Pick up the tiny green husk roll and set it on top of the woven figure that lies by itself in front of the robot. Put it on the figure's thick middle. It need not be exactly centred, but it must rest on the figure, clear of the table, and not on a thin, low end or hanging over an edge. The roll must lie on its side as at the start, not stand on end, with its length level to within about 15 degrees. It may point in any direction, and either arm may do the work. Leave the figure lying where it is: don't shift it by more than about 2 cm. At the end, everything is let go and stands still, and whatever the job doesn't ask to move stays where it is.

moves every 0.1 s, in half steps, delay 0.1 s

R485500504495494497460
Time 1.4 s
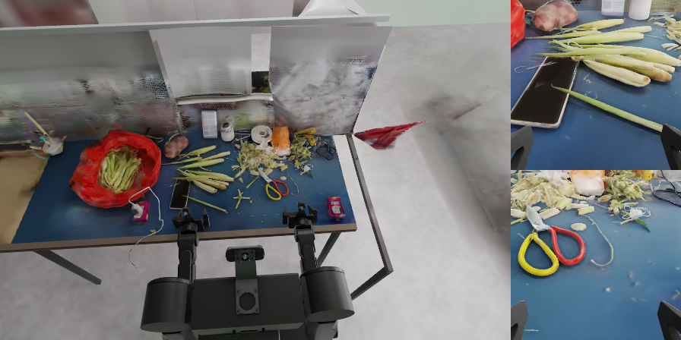C555 R545793402494537593600497508099e564790283 L430790396493533594600498508099e427791275

R473504508487488493460 L498496501
R452498520484478490460 L498496501
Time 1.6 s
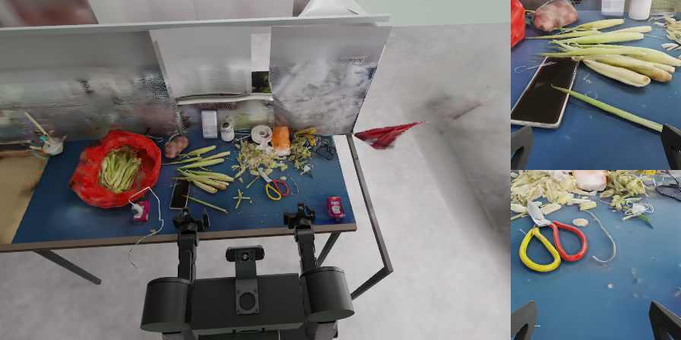C555 R543794402492541591599497510075e564790284 L430790396493533594600498508099e427791275

R444492526483474488470 L498496501
R447494526480472485486 L498496501
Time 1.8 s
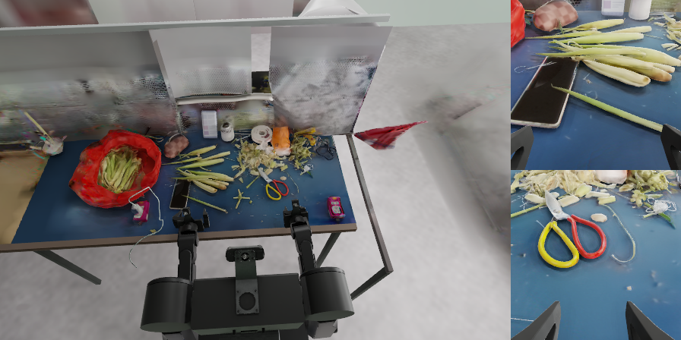C555 R537794403486547587598495519044e565790288 L430790396493533594600498508099e427791275

R446502525480472485500
R447504526480472485500
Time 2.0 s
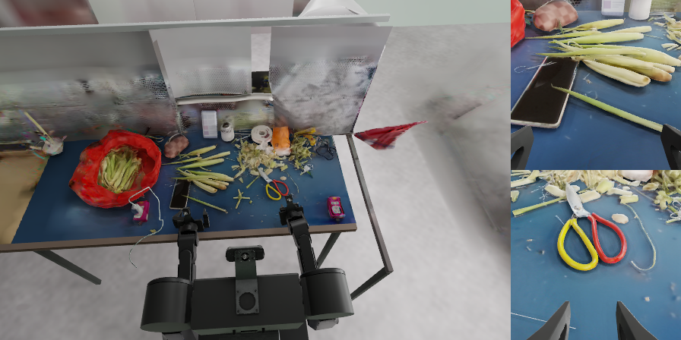C555 R531793405479553582595492529035e566790295 L430790396493533594600498508099e427791275

R447508524478474485500
R449508525478474485500
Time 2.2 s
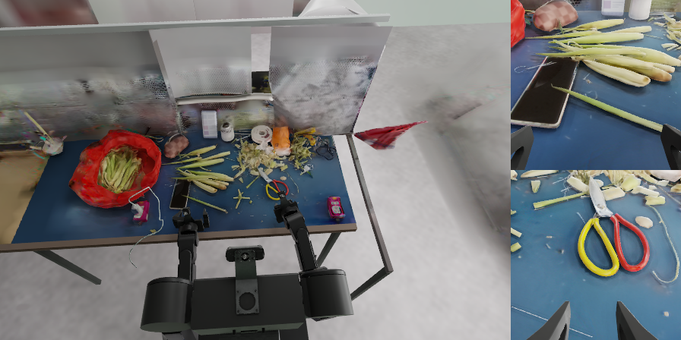C555 R524794407474561575591490540035e567789302 L430790396493533594600498508099e427791275

R446508525479474486500
R451512526478474485500
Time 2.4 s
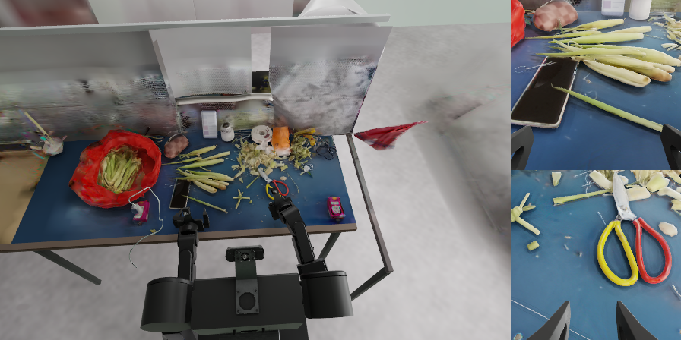C555 R518794409470567567586489550035e567787310 L430790396493533594600498508099e427791275

R447514524476474486500
R447514526478474485500
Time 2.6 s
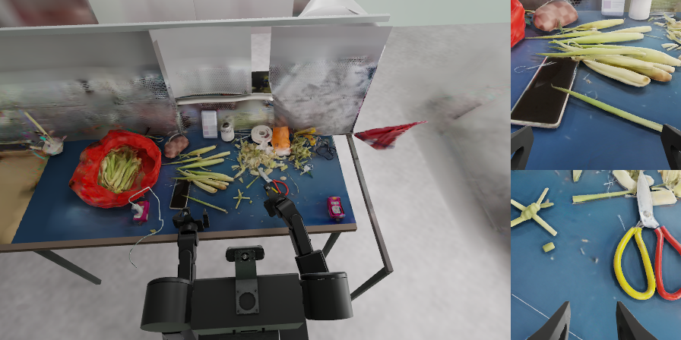C555 R513794410467574559580489559035e566785318 L430790396493533594600498508099e427791275

R443516525476474486500
R440520521476474486500
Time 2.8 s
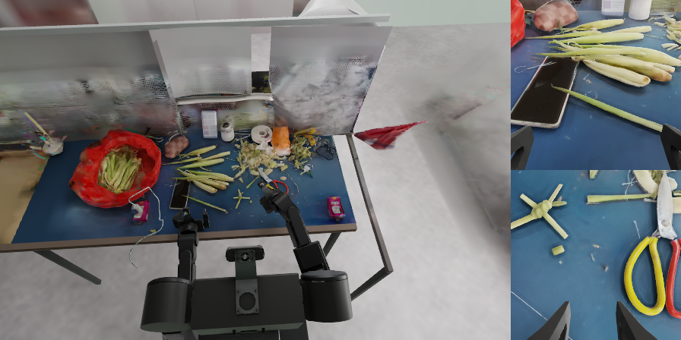C555 R508795413467580550573489567035e565782326 L430790396493533594600498508099e427791275

R438522518479476489500
R459518512484484492500
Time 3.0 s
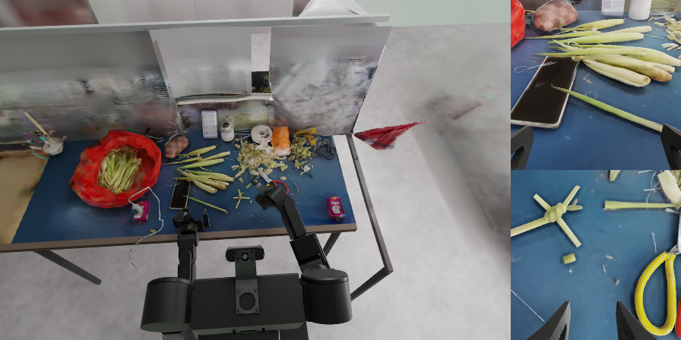C555 R503796415466585541566491574035e562779333 L430790396493533594600498508099e427791275

R469520509485488494500e493472546
R473522508485488494500e496470547
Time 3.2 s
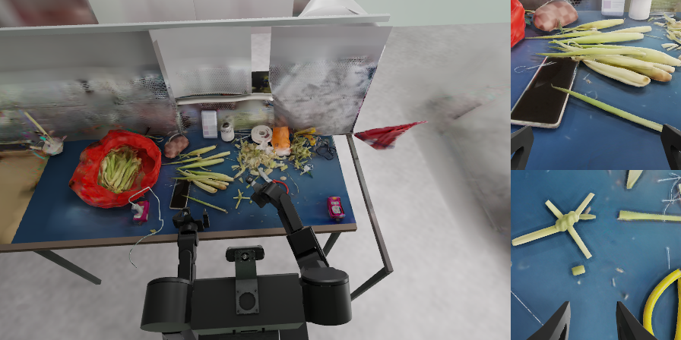C555 R498798416465587534562494578035e560777338 L430790396493533594600498508099e427791275

R480522510489488489500
R486518511488492491500
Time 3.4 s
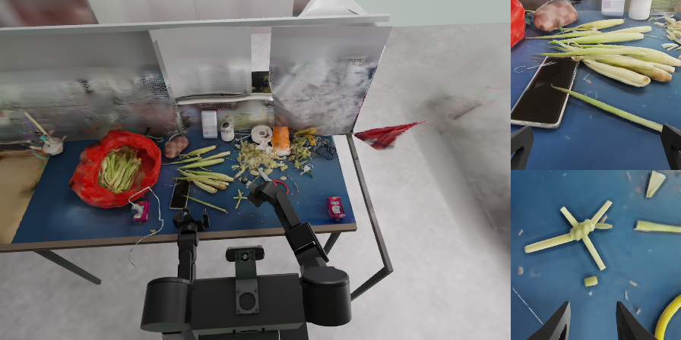C555 R495799416466589529558495582035e560774342 L430790396493533594600498508099e427791275

R487516506491492495500
R484514502492494496500
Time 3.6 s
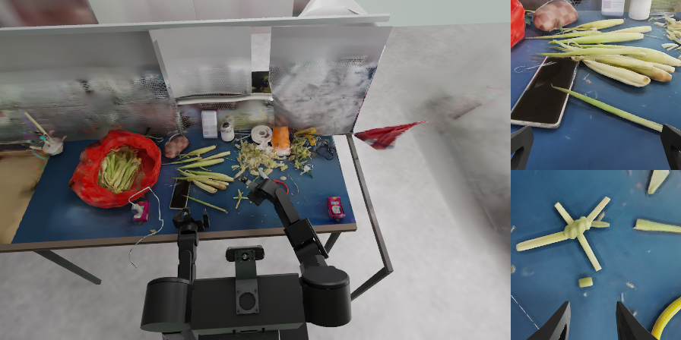C555 R495801417467591526555496583035e559772345 L430790396493533594600498508099e427791275

R486514501492494496500e500478526
R486514501492492496500e502476529
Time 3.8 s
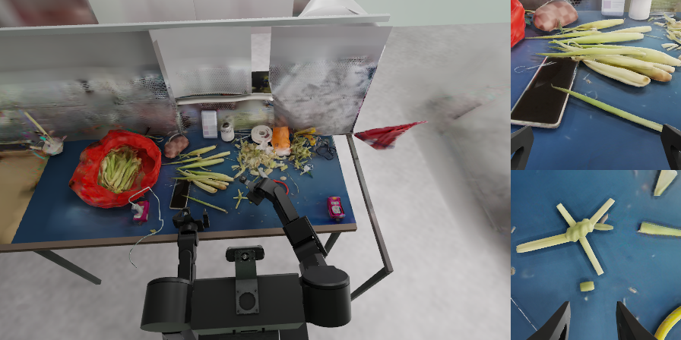C555 R493802417467592522553498585035e558771347 L430790396493533594600498508099e427791275

R498516507495492491500
R503516508493498495500
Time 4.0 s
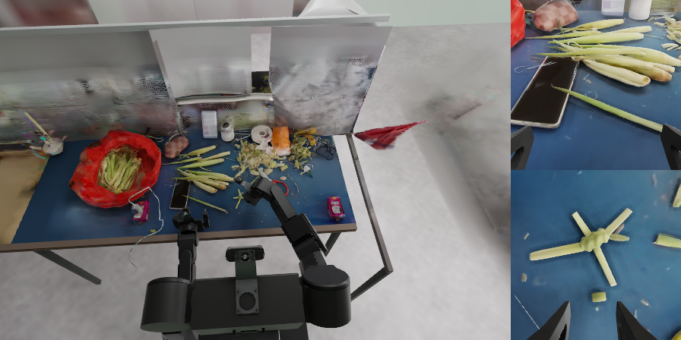C555 R491803417467593520550499587035e558769349 L430790396493533594600498508099e427791275

R502512503
R503506500
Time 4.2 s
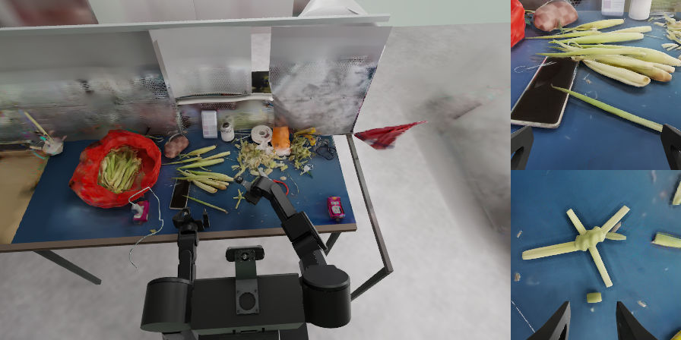C555 R491804418469593518550500587035e558768350 L430790396493533594600498508099e427791275

R504502502
hold
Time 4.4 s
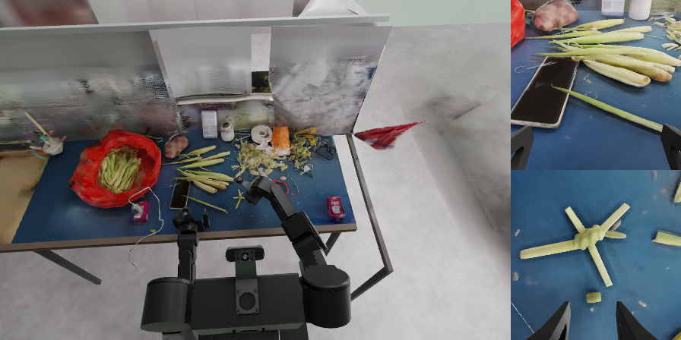C555 R492804418469593518550500587035e558768350 L430790396493533594600498508099e427791275

R503514500
R503524500
R506530498
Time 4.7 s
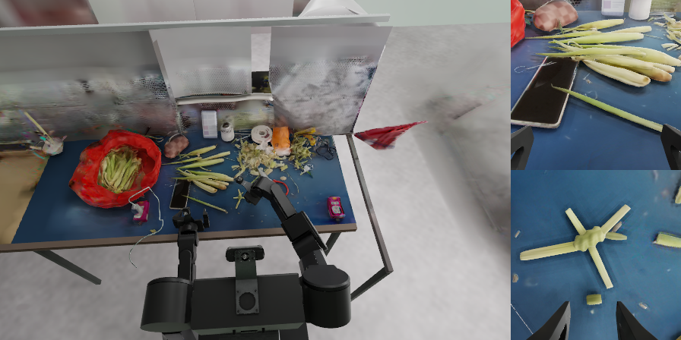C555 R491805418468593518550501587035e558768350 L430790396493533594600498508099e427791275

R508528497499502496500
R506528495
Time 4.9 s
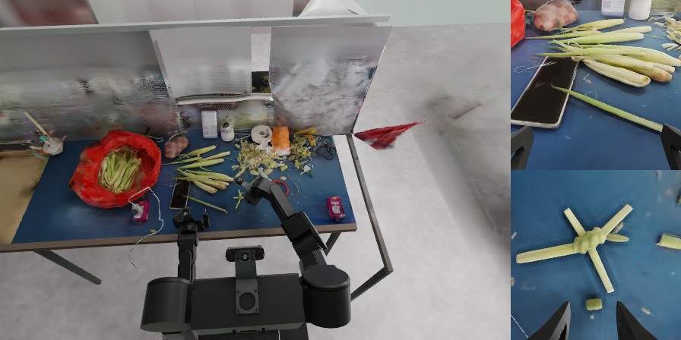C555 R491807418468593518550500587035e558768350 L430790396493533594600498508099e427791275

R505526493499502498500
R508524494e511496501
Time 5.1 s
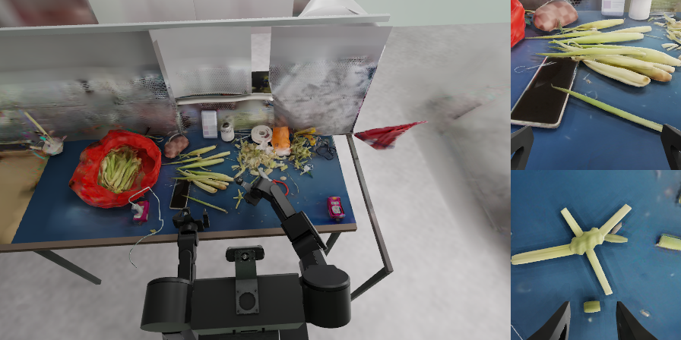C555 R491807418468593519550500587035e558768350 L430790396493533594600498508099e427791275

R507526492e511496501
R511528494
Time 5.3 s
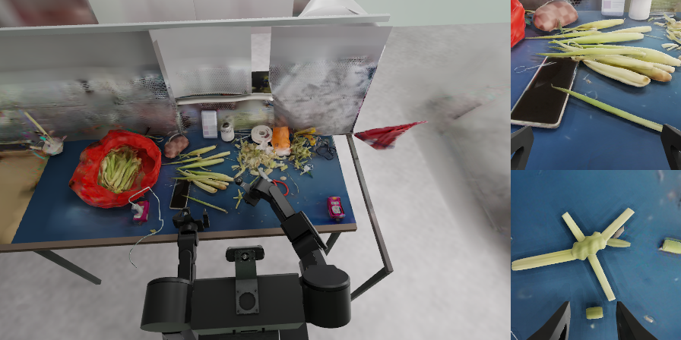C555 R489809418467593519550500587035e558767351 L430790396493533594600498508099e427791275

R520524500496504495500
R519518498496504495500
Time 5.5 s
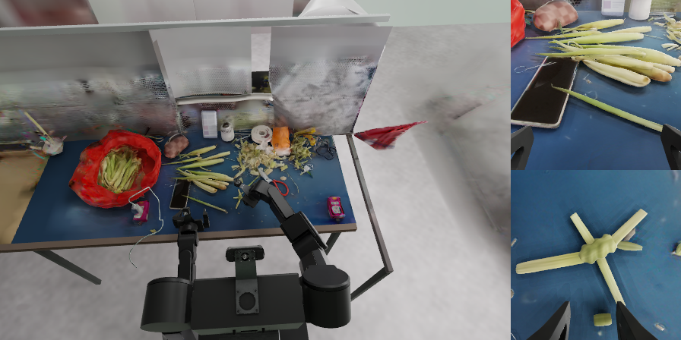C555 R489810417467593518549501587035e558767351 L430790396493533594600498508099e427791275

R516514500
R514512499
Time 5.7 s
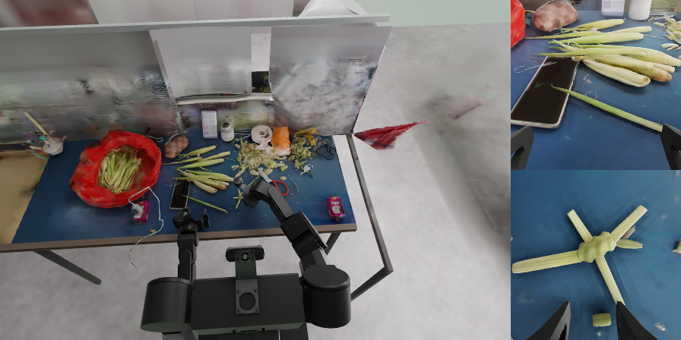C555 R489811417467593518550501587035e558767351 L430790396493533594600498508099e427791275

R514512499
R514510499
R513510500
R510506500
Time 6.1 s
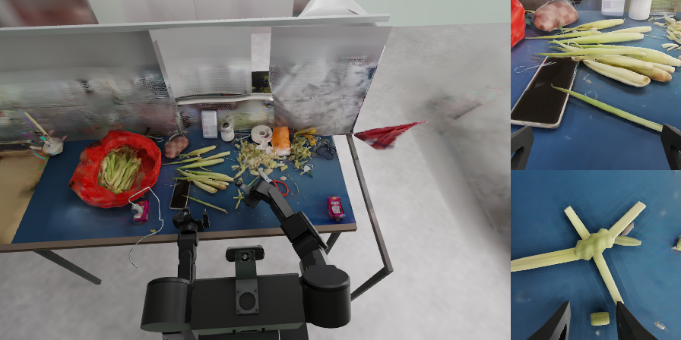C555 R490811417468593518550501587035e558767351 L430790396493533594600498508099e427791275

R504504499
hold
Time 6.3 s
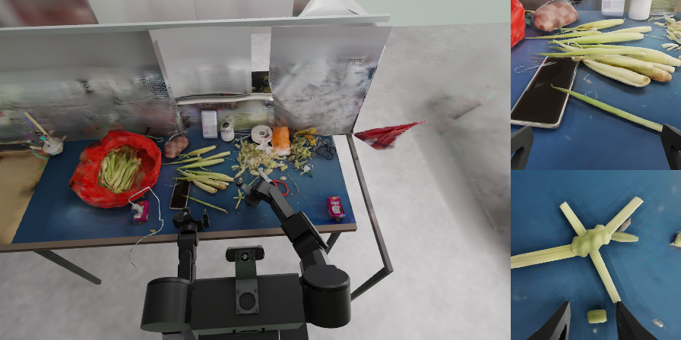C555 R491812417468593518550501586035e558767351 L430790396493533594600498508099e427791275

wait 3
R504500499
R509500498
R509500498
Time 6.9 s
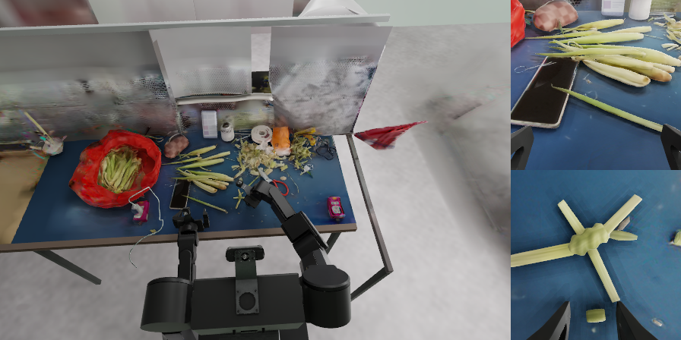C555 R491812418469593518551501586035e559767351 L430790396493533594600498508099e427791275

R503500498
R498500497
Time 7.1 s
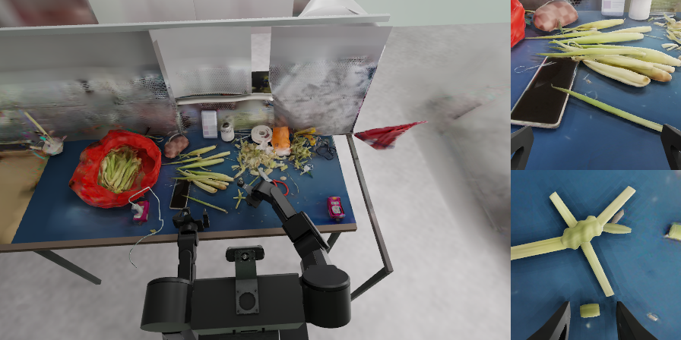C555 R493812418469594518551500586035e559767351 L430790396493533594600498508099e427791275

R496500495
R496500495
R496500495
R496500495
R498500497
R498500497
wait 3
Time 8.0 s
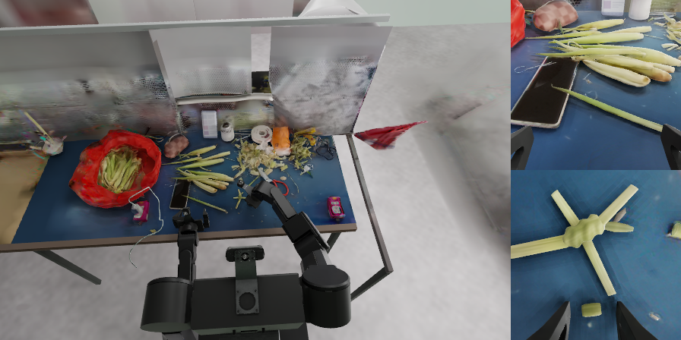C555 R493812417469594518551500586035e559767350 L430790396493533594600498508099e427791275

hold
R497500500500500500474
R499500498500500500474
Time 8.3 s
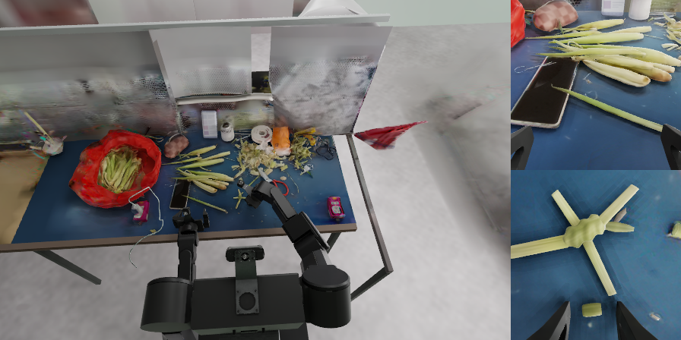C555 R493812417469593518551500586029e559767350 L430790396493533594600498508099e427791275

R497500500500500500486
hold
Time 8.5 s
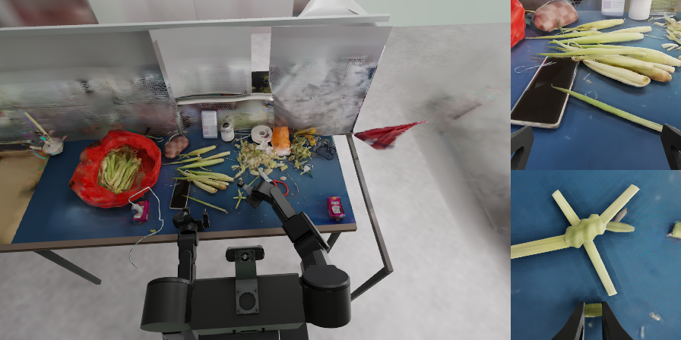C555 R492812417469594518551500586013e559767350 L430790396493533594600498508099e427791275

hold
hold
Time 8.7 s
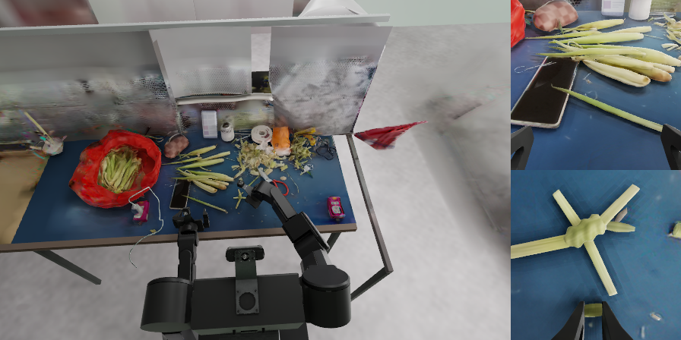C555 R492812417469593518551500586013e559767350 L430790396493533594600498508099e427791275

R494482502500498500506
R491462505
R462442523502496503500
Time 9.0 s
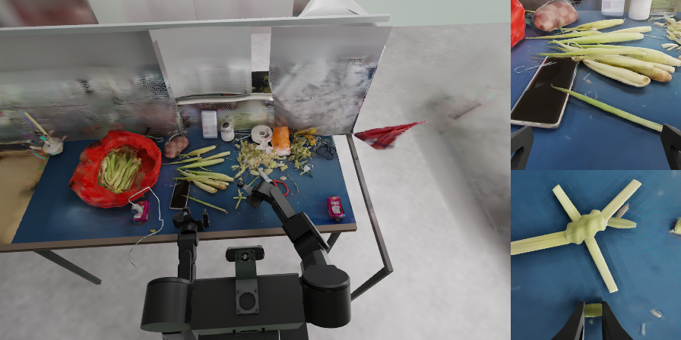C555 R493812416471594516550501586013e559767350 L430790396493533594600498508099e427791275

R436432538505494503500
R430444540505494503500
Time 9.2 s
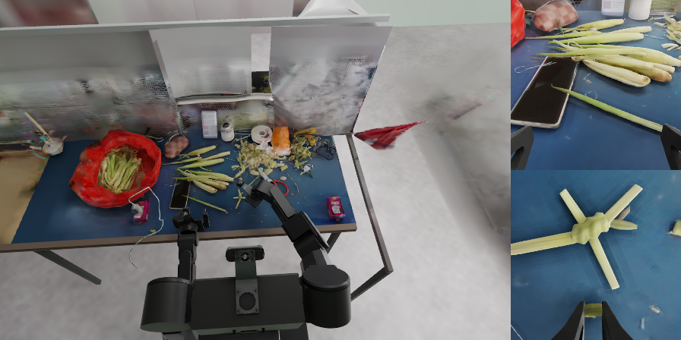C555 R491809418471594516550501587013e558766352 L430790396493533594600498508099e427791275

R444470529502494503500
R476504514e484474525
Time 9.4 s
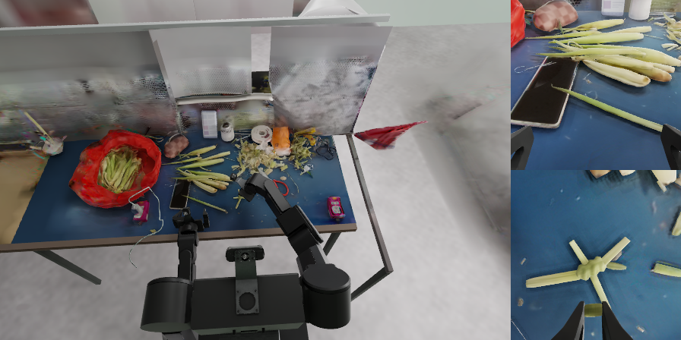C555 R484803421468593517548500588013e553763356 L430790396493533594600498508099e427791275

R486508511e492476522
R485494517
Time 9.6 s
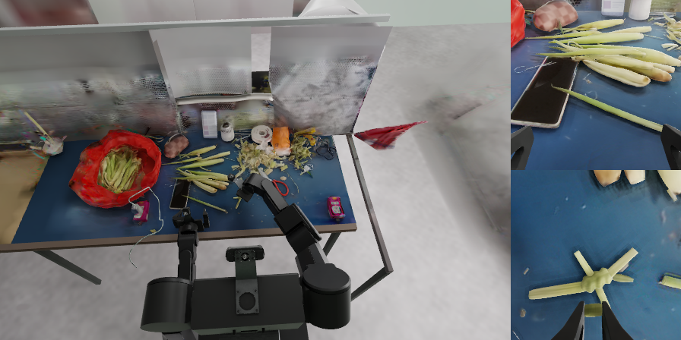C555 R482805421469594515547501588013e552762357 L430790396493533594600498508099e427791275

R489486519
R489492511
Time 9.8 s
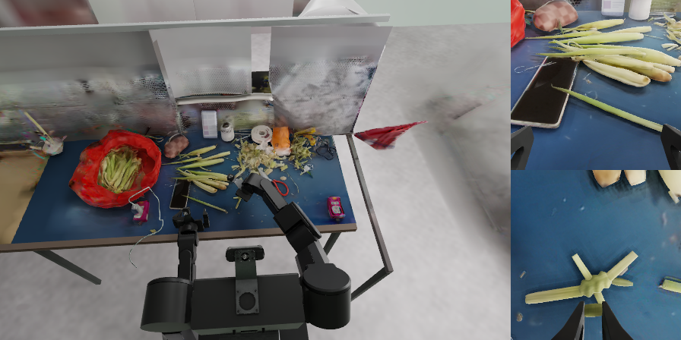C555 R482806422469594516547501588013e551760358 L430790396493533594600498508099e427791275

R485500507
R487504506
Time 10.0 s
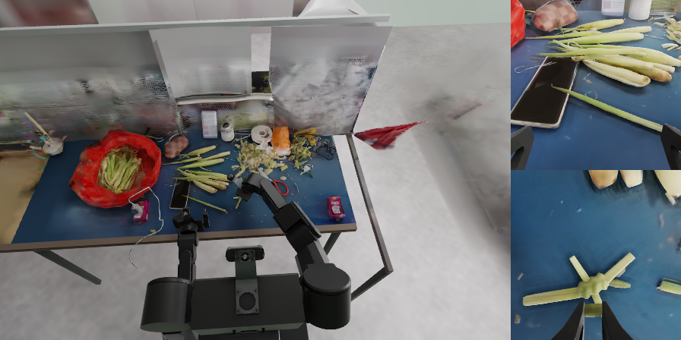C555 R482806422469594516547501588013e551760359 L430790396493533594600498508099e427791275

R489500506
R492494506
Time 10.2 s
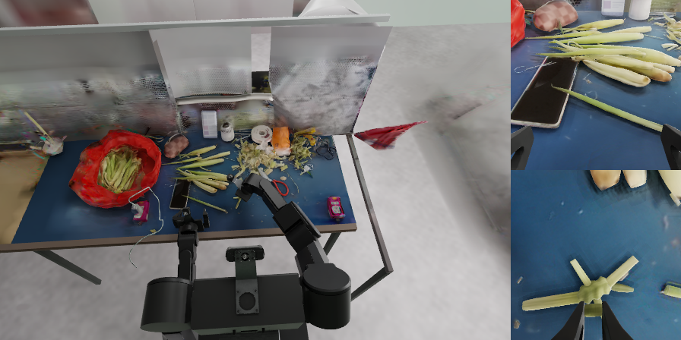C555 R481807422469594515548501588013e551760359 L430790396493533594600498508099e427791275

R491490507
R491490507
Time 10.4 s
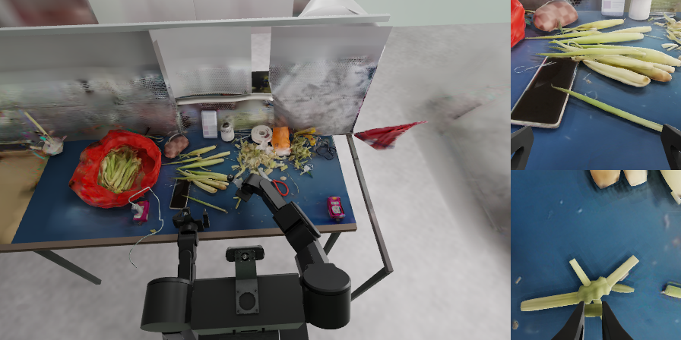C555 R481807422469594515548502588013e551760359 L430790396493533594600498508099e427791275

R491490507
R491488507
R492488506
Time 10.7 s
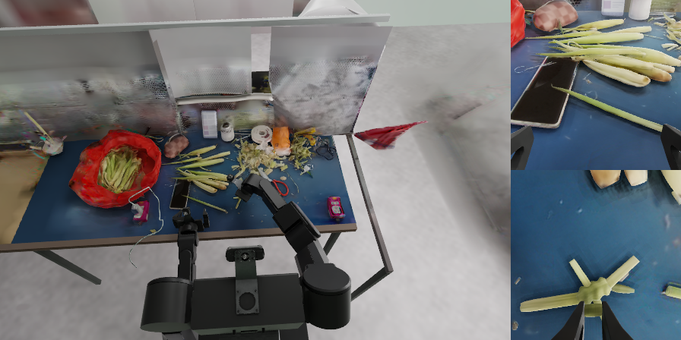C555 R481807422469594515547501588013e551760359 L430790396493533594600498508099e427791275

R497492505
hold
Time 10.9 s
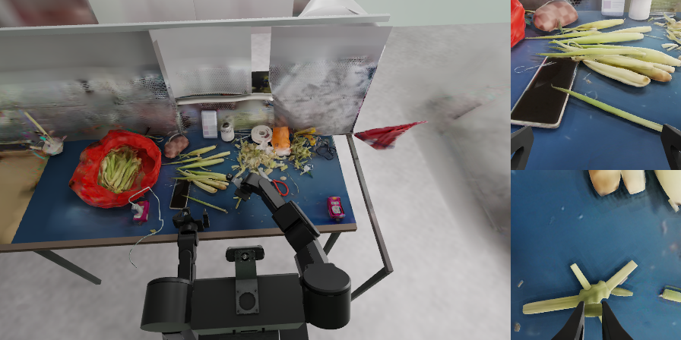C555 R480806423469594516547501588013e550759359 L430790396493533594600498508099e427791275

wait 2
R496504501
R492510499
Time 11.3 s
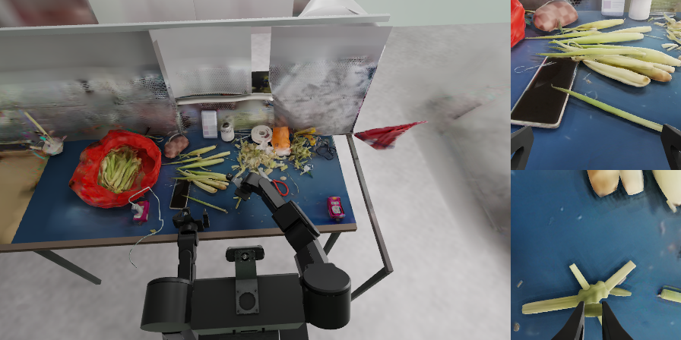C555 R480806423469594516547501588013e550759359 L430790396493533594600498508099e427791275

R493508498
R496508498
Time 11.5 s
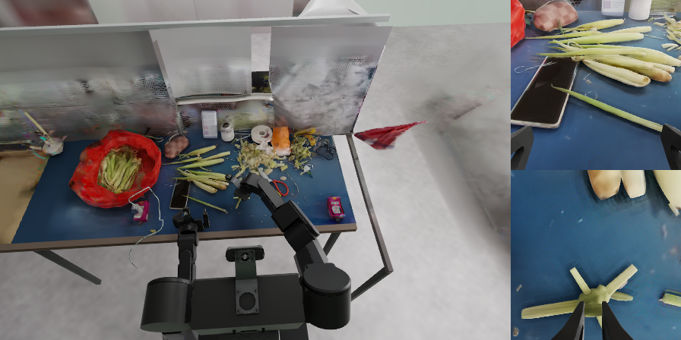C555 R479807423469594516547500588013e549759360 L430790396493533594600498508099e427791275

R500510500
R502508499
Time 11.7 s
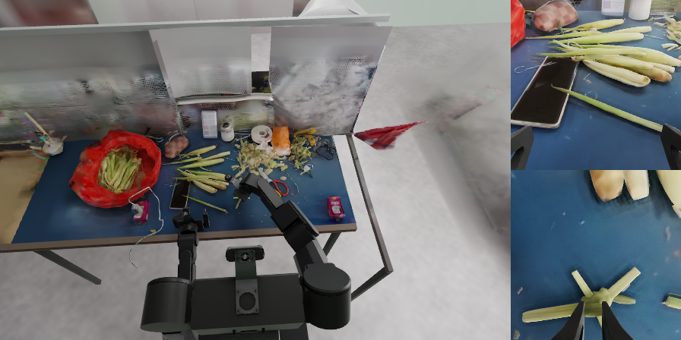C555 R479808423469594516547500588013e549759360 L430790396493533594600498508099e427791275

hold
hold
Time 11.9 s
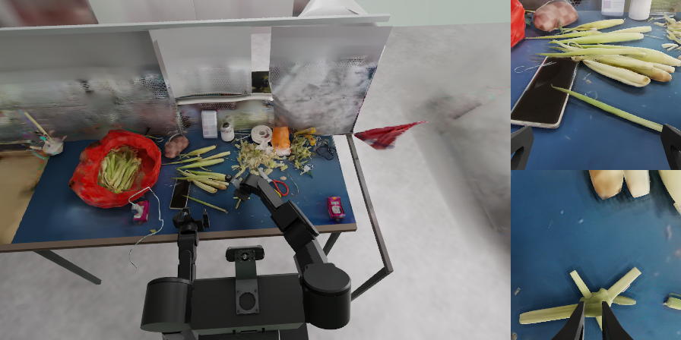C555 R479808423469594516547500588013e549759360 L430790396493533594600498508099e427791275

hold
R500502500500500500518
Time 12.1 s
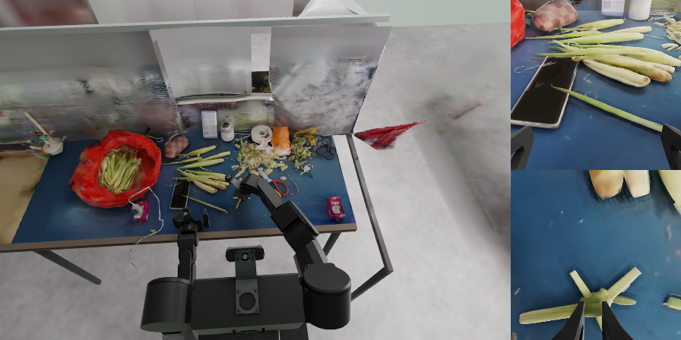C555 R479808423469594516547500588013e549759360 L430790396493533594600498508099e427791275

R500502500500500500518
R500500500500500500512
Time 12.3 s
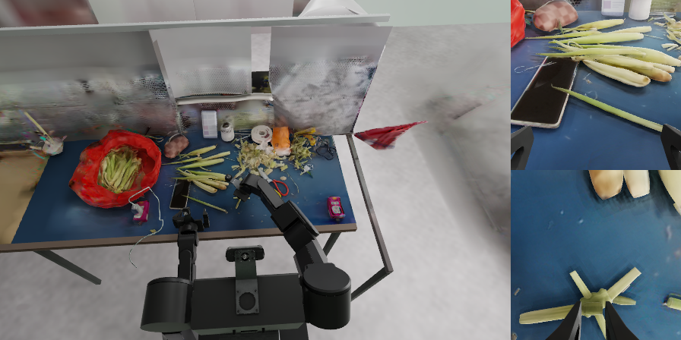C555 R479808423469594516547500588023e549759360 L430790396493533594600498508099e427791275

hold
hold
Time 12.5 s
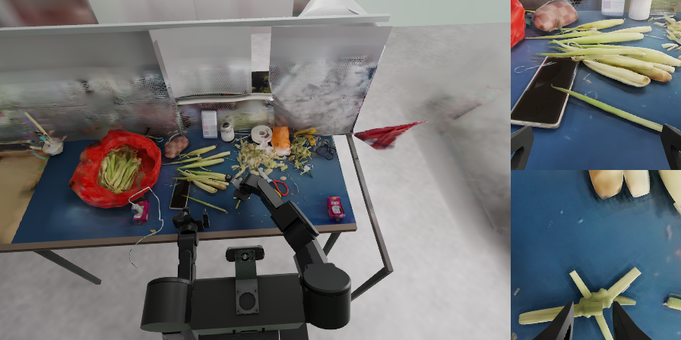C555 R479808423469594516547500588029e549759360 L430790396493533594600498508099e427791275

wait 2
R502484499
R505466496
R518436491
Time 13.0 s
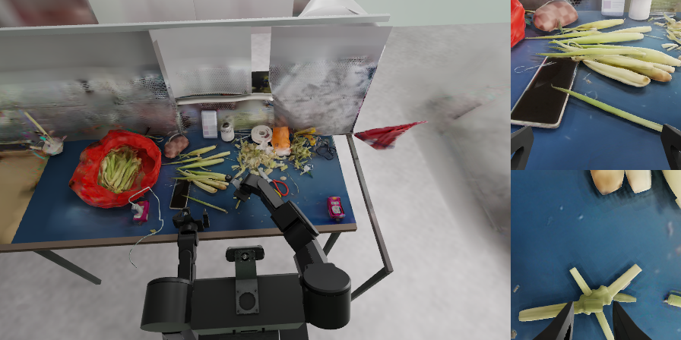C555 R480808423471594515547500588029e549759360 L430790396493533594600498508099e427791275

R537416486
R556424484505502506500
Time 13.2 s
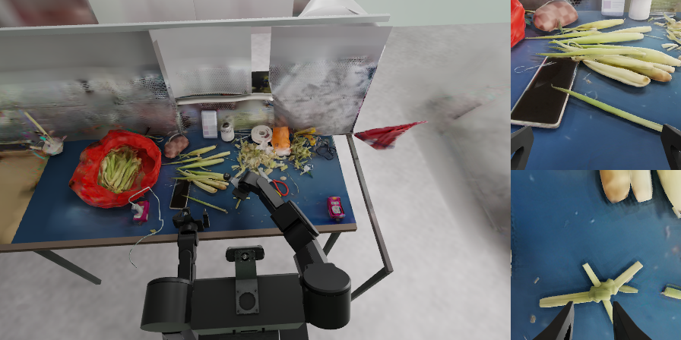C555 R479800421470594515545500589029e550759359 L430790396493533594600498508099e427791275

R572452479e582502484
R551486480e560500489
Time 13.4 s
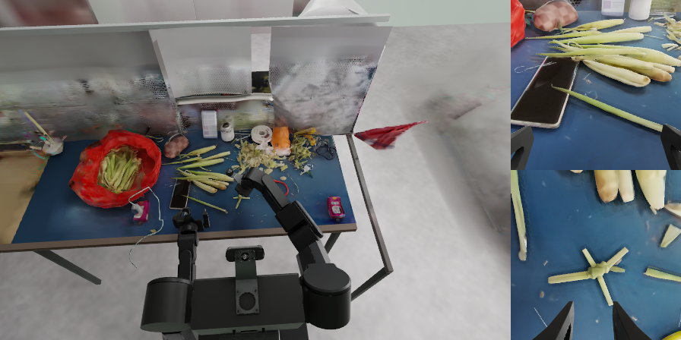C555 R483791420467593516546501589029e555759359 L430790396493533594600498508099e427791275

R531502491503498495500
R511506494
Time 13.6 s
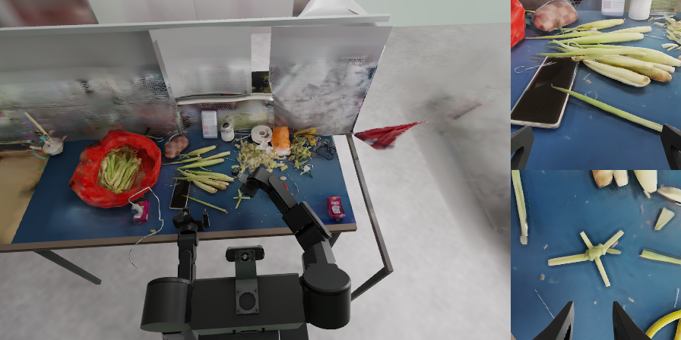C555 R488790419467593517547500588029e560759358 L430790396493533594600498508099e427791275

R508508494
R509508495
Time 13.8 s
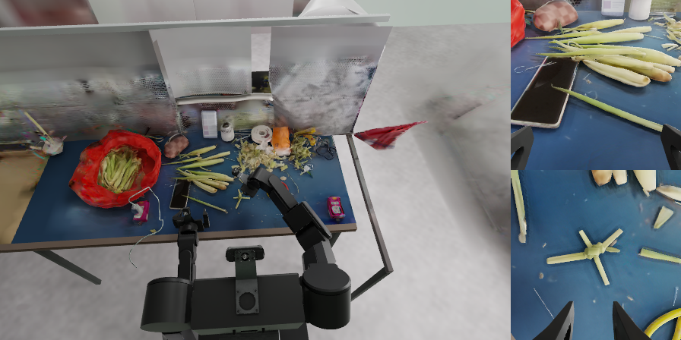C555 R488790419468593517546500589029e561759358 L430790396493533594600498508099e427791275

R509508495
R505508493
R503508495
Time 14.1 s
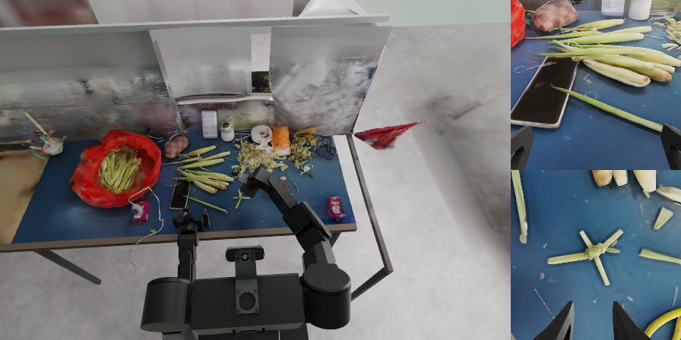C555 R488790418467593517546500589029e561759358 L430790396493533594600498508099e427791275

R505506496
R504502499
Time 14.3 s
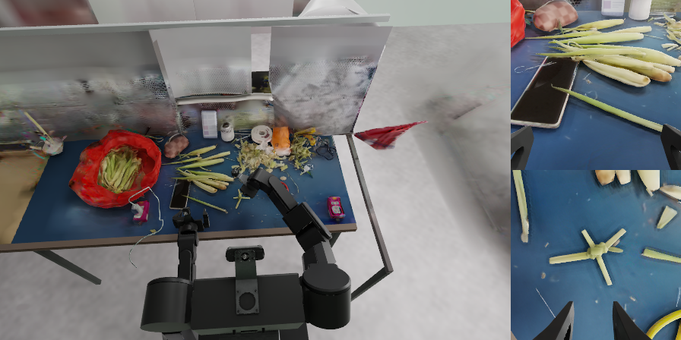C555 R488790418467593517546500589029e561759357 L430790396493533594600498508099e427791275

R504502502
R504502502
R506502501
R506502501
R504502502
hold
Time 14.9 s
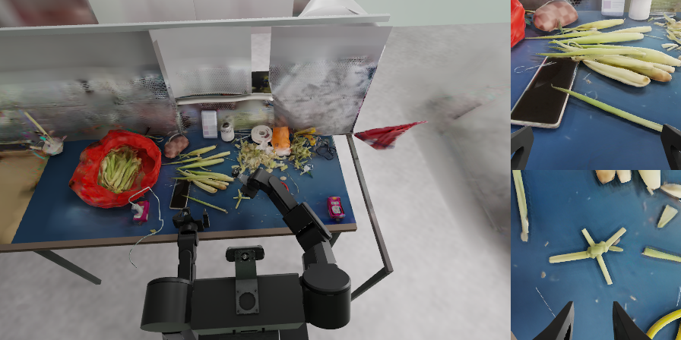C555 R488790418468593517546500589029e561760357 L430790396493533594600498508099e427791275

hold
hold
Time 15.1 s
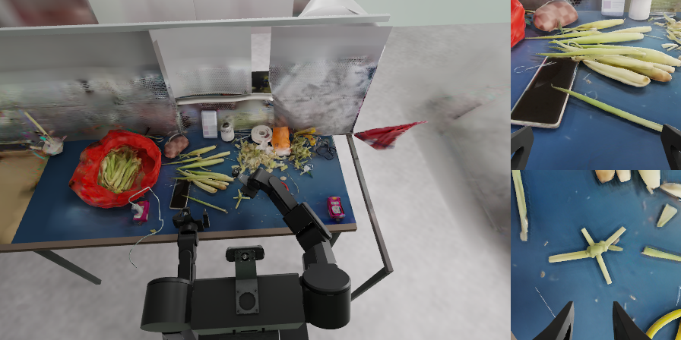C555 R488790418468593517546500589029e561760357 L430790396493533594600498508099e427791275

hold
hold
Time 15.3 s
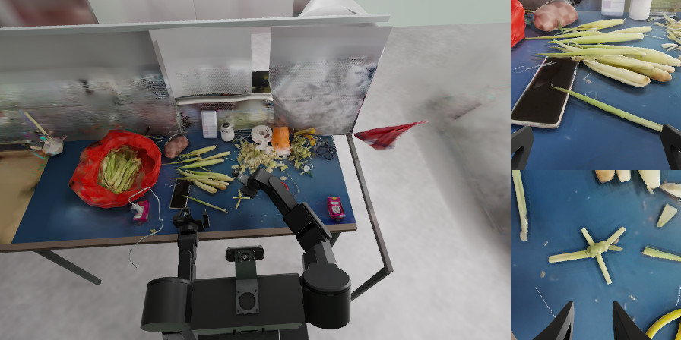C555 R488790418468593517546500589029e561760357 L430790396493533594600498508099e427791275

hold
hold
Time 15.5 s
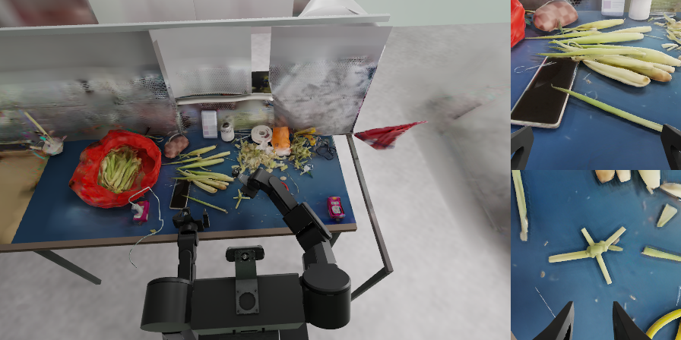C555 R488790418468593517546500589029e561760357 L430790396493533594600498508099e427791275

hold
hold
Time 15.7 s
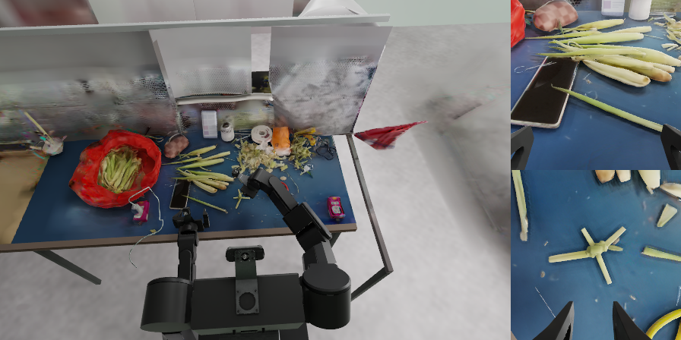C555 R488790418468593517546500589029e561760357 L430790396493533594600498508099e427791275

hold
hold
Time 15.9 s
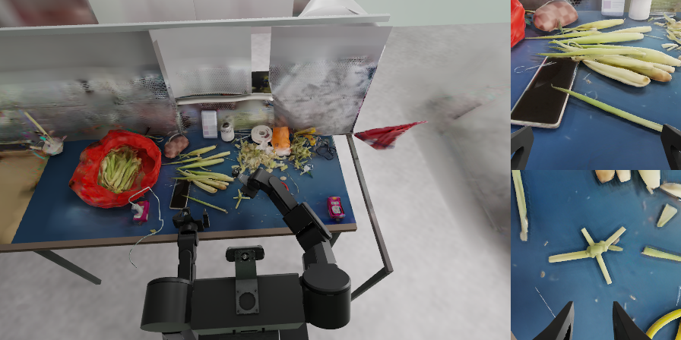C555 R488790418468593517546500589029e561760357 L430790396493533594600498508099e427791275

hold
hold
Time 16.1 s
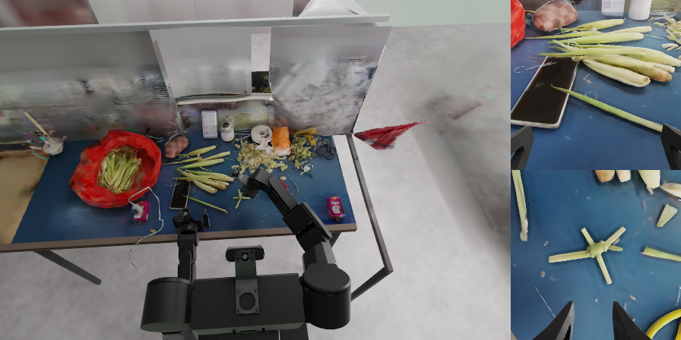C555 R488790418468593517546500589029e561760357 L430790396493533594600498508099e427791275

done
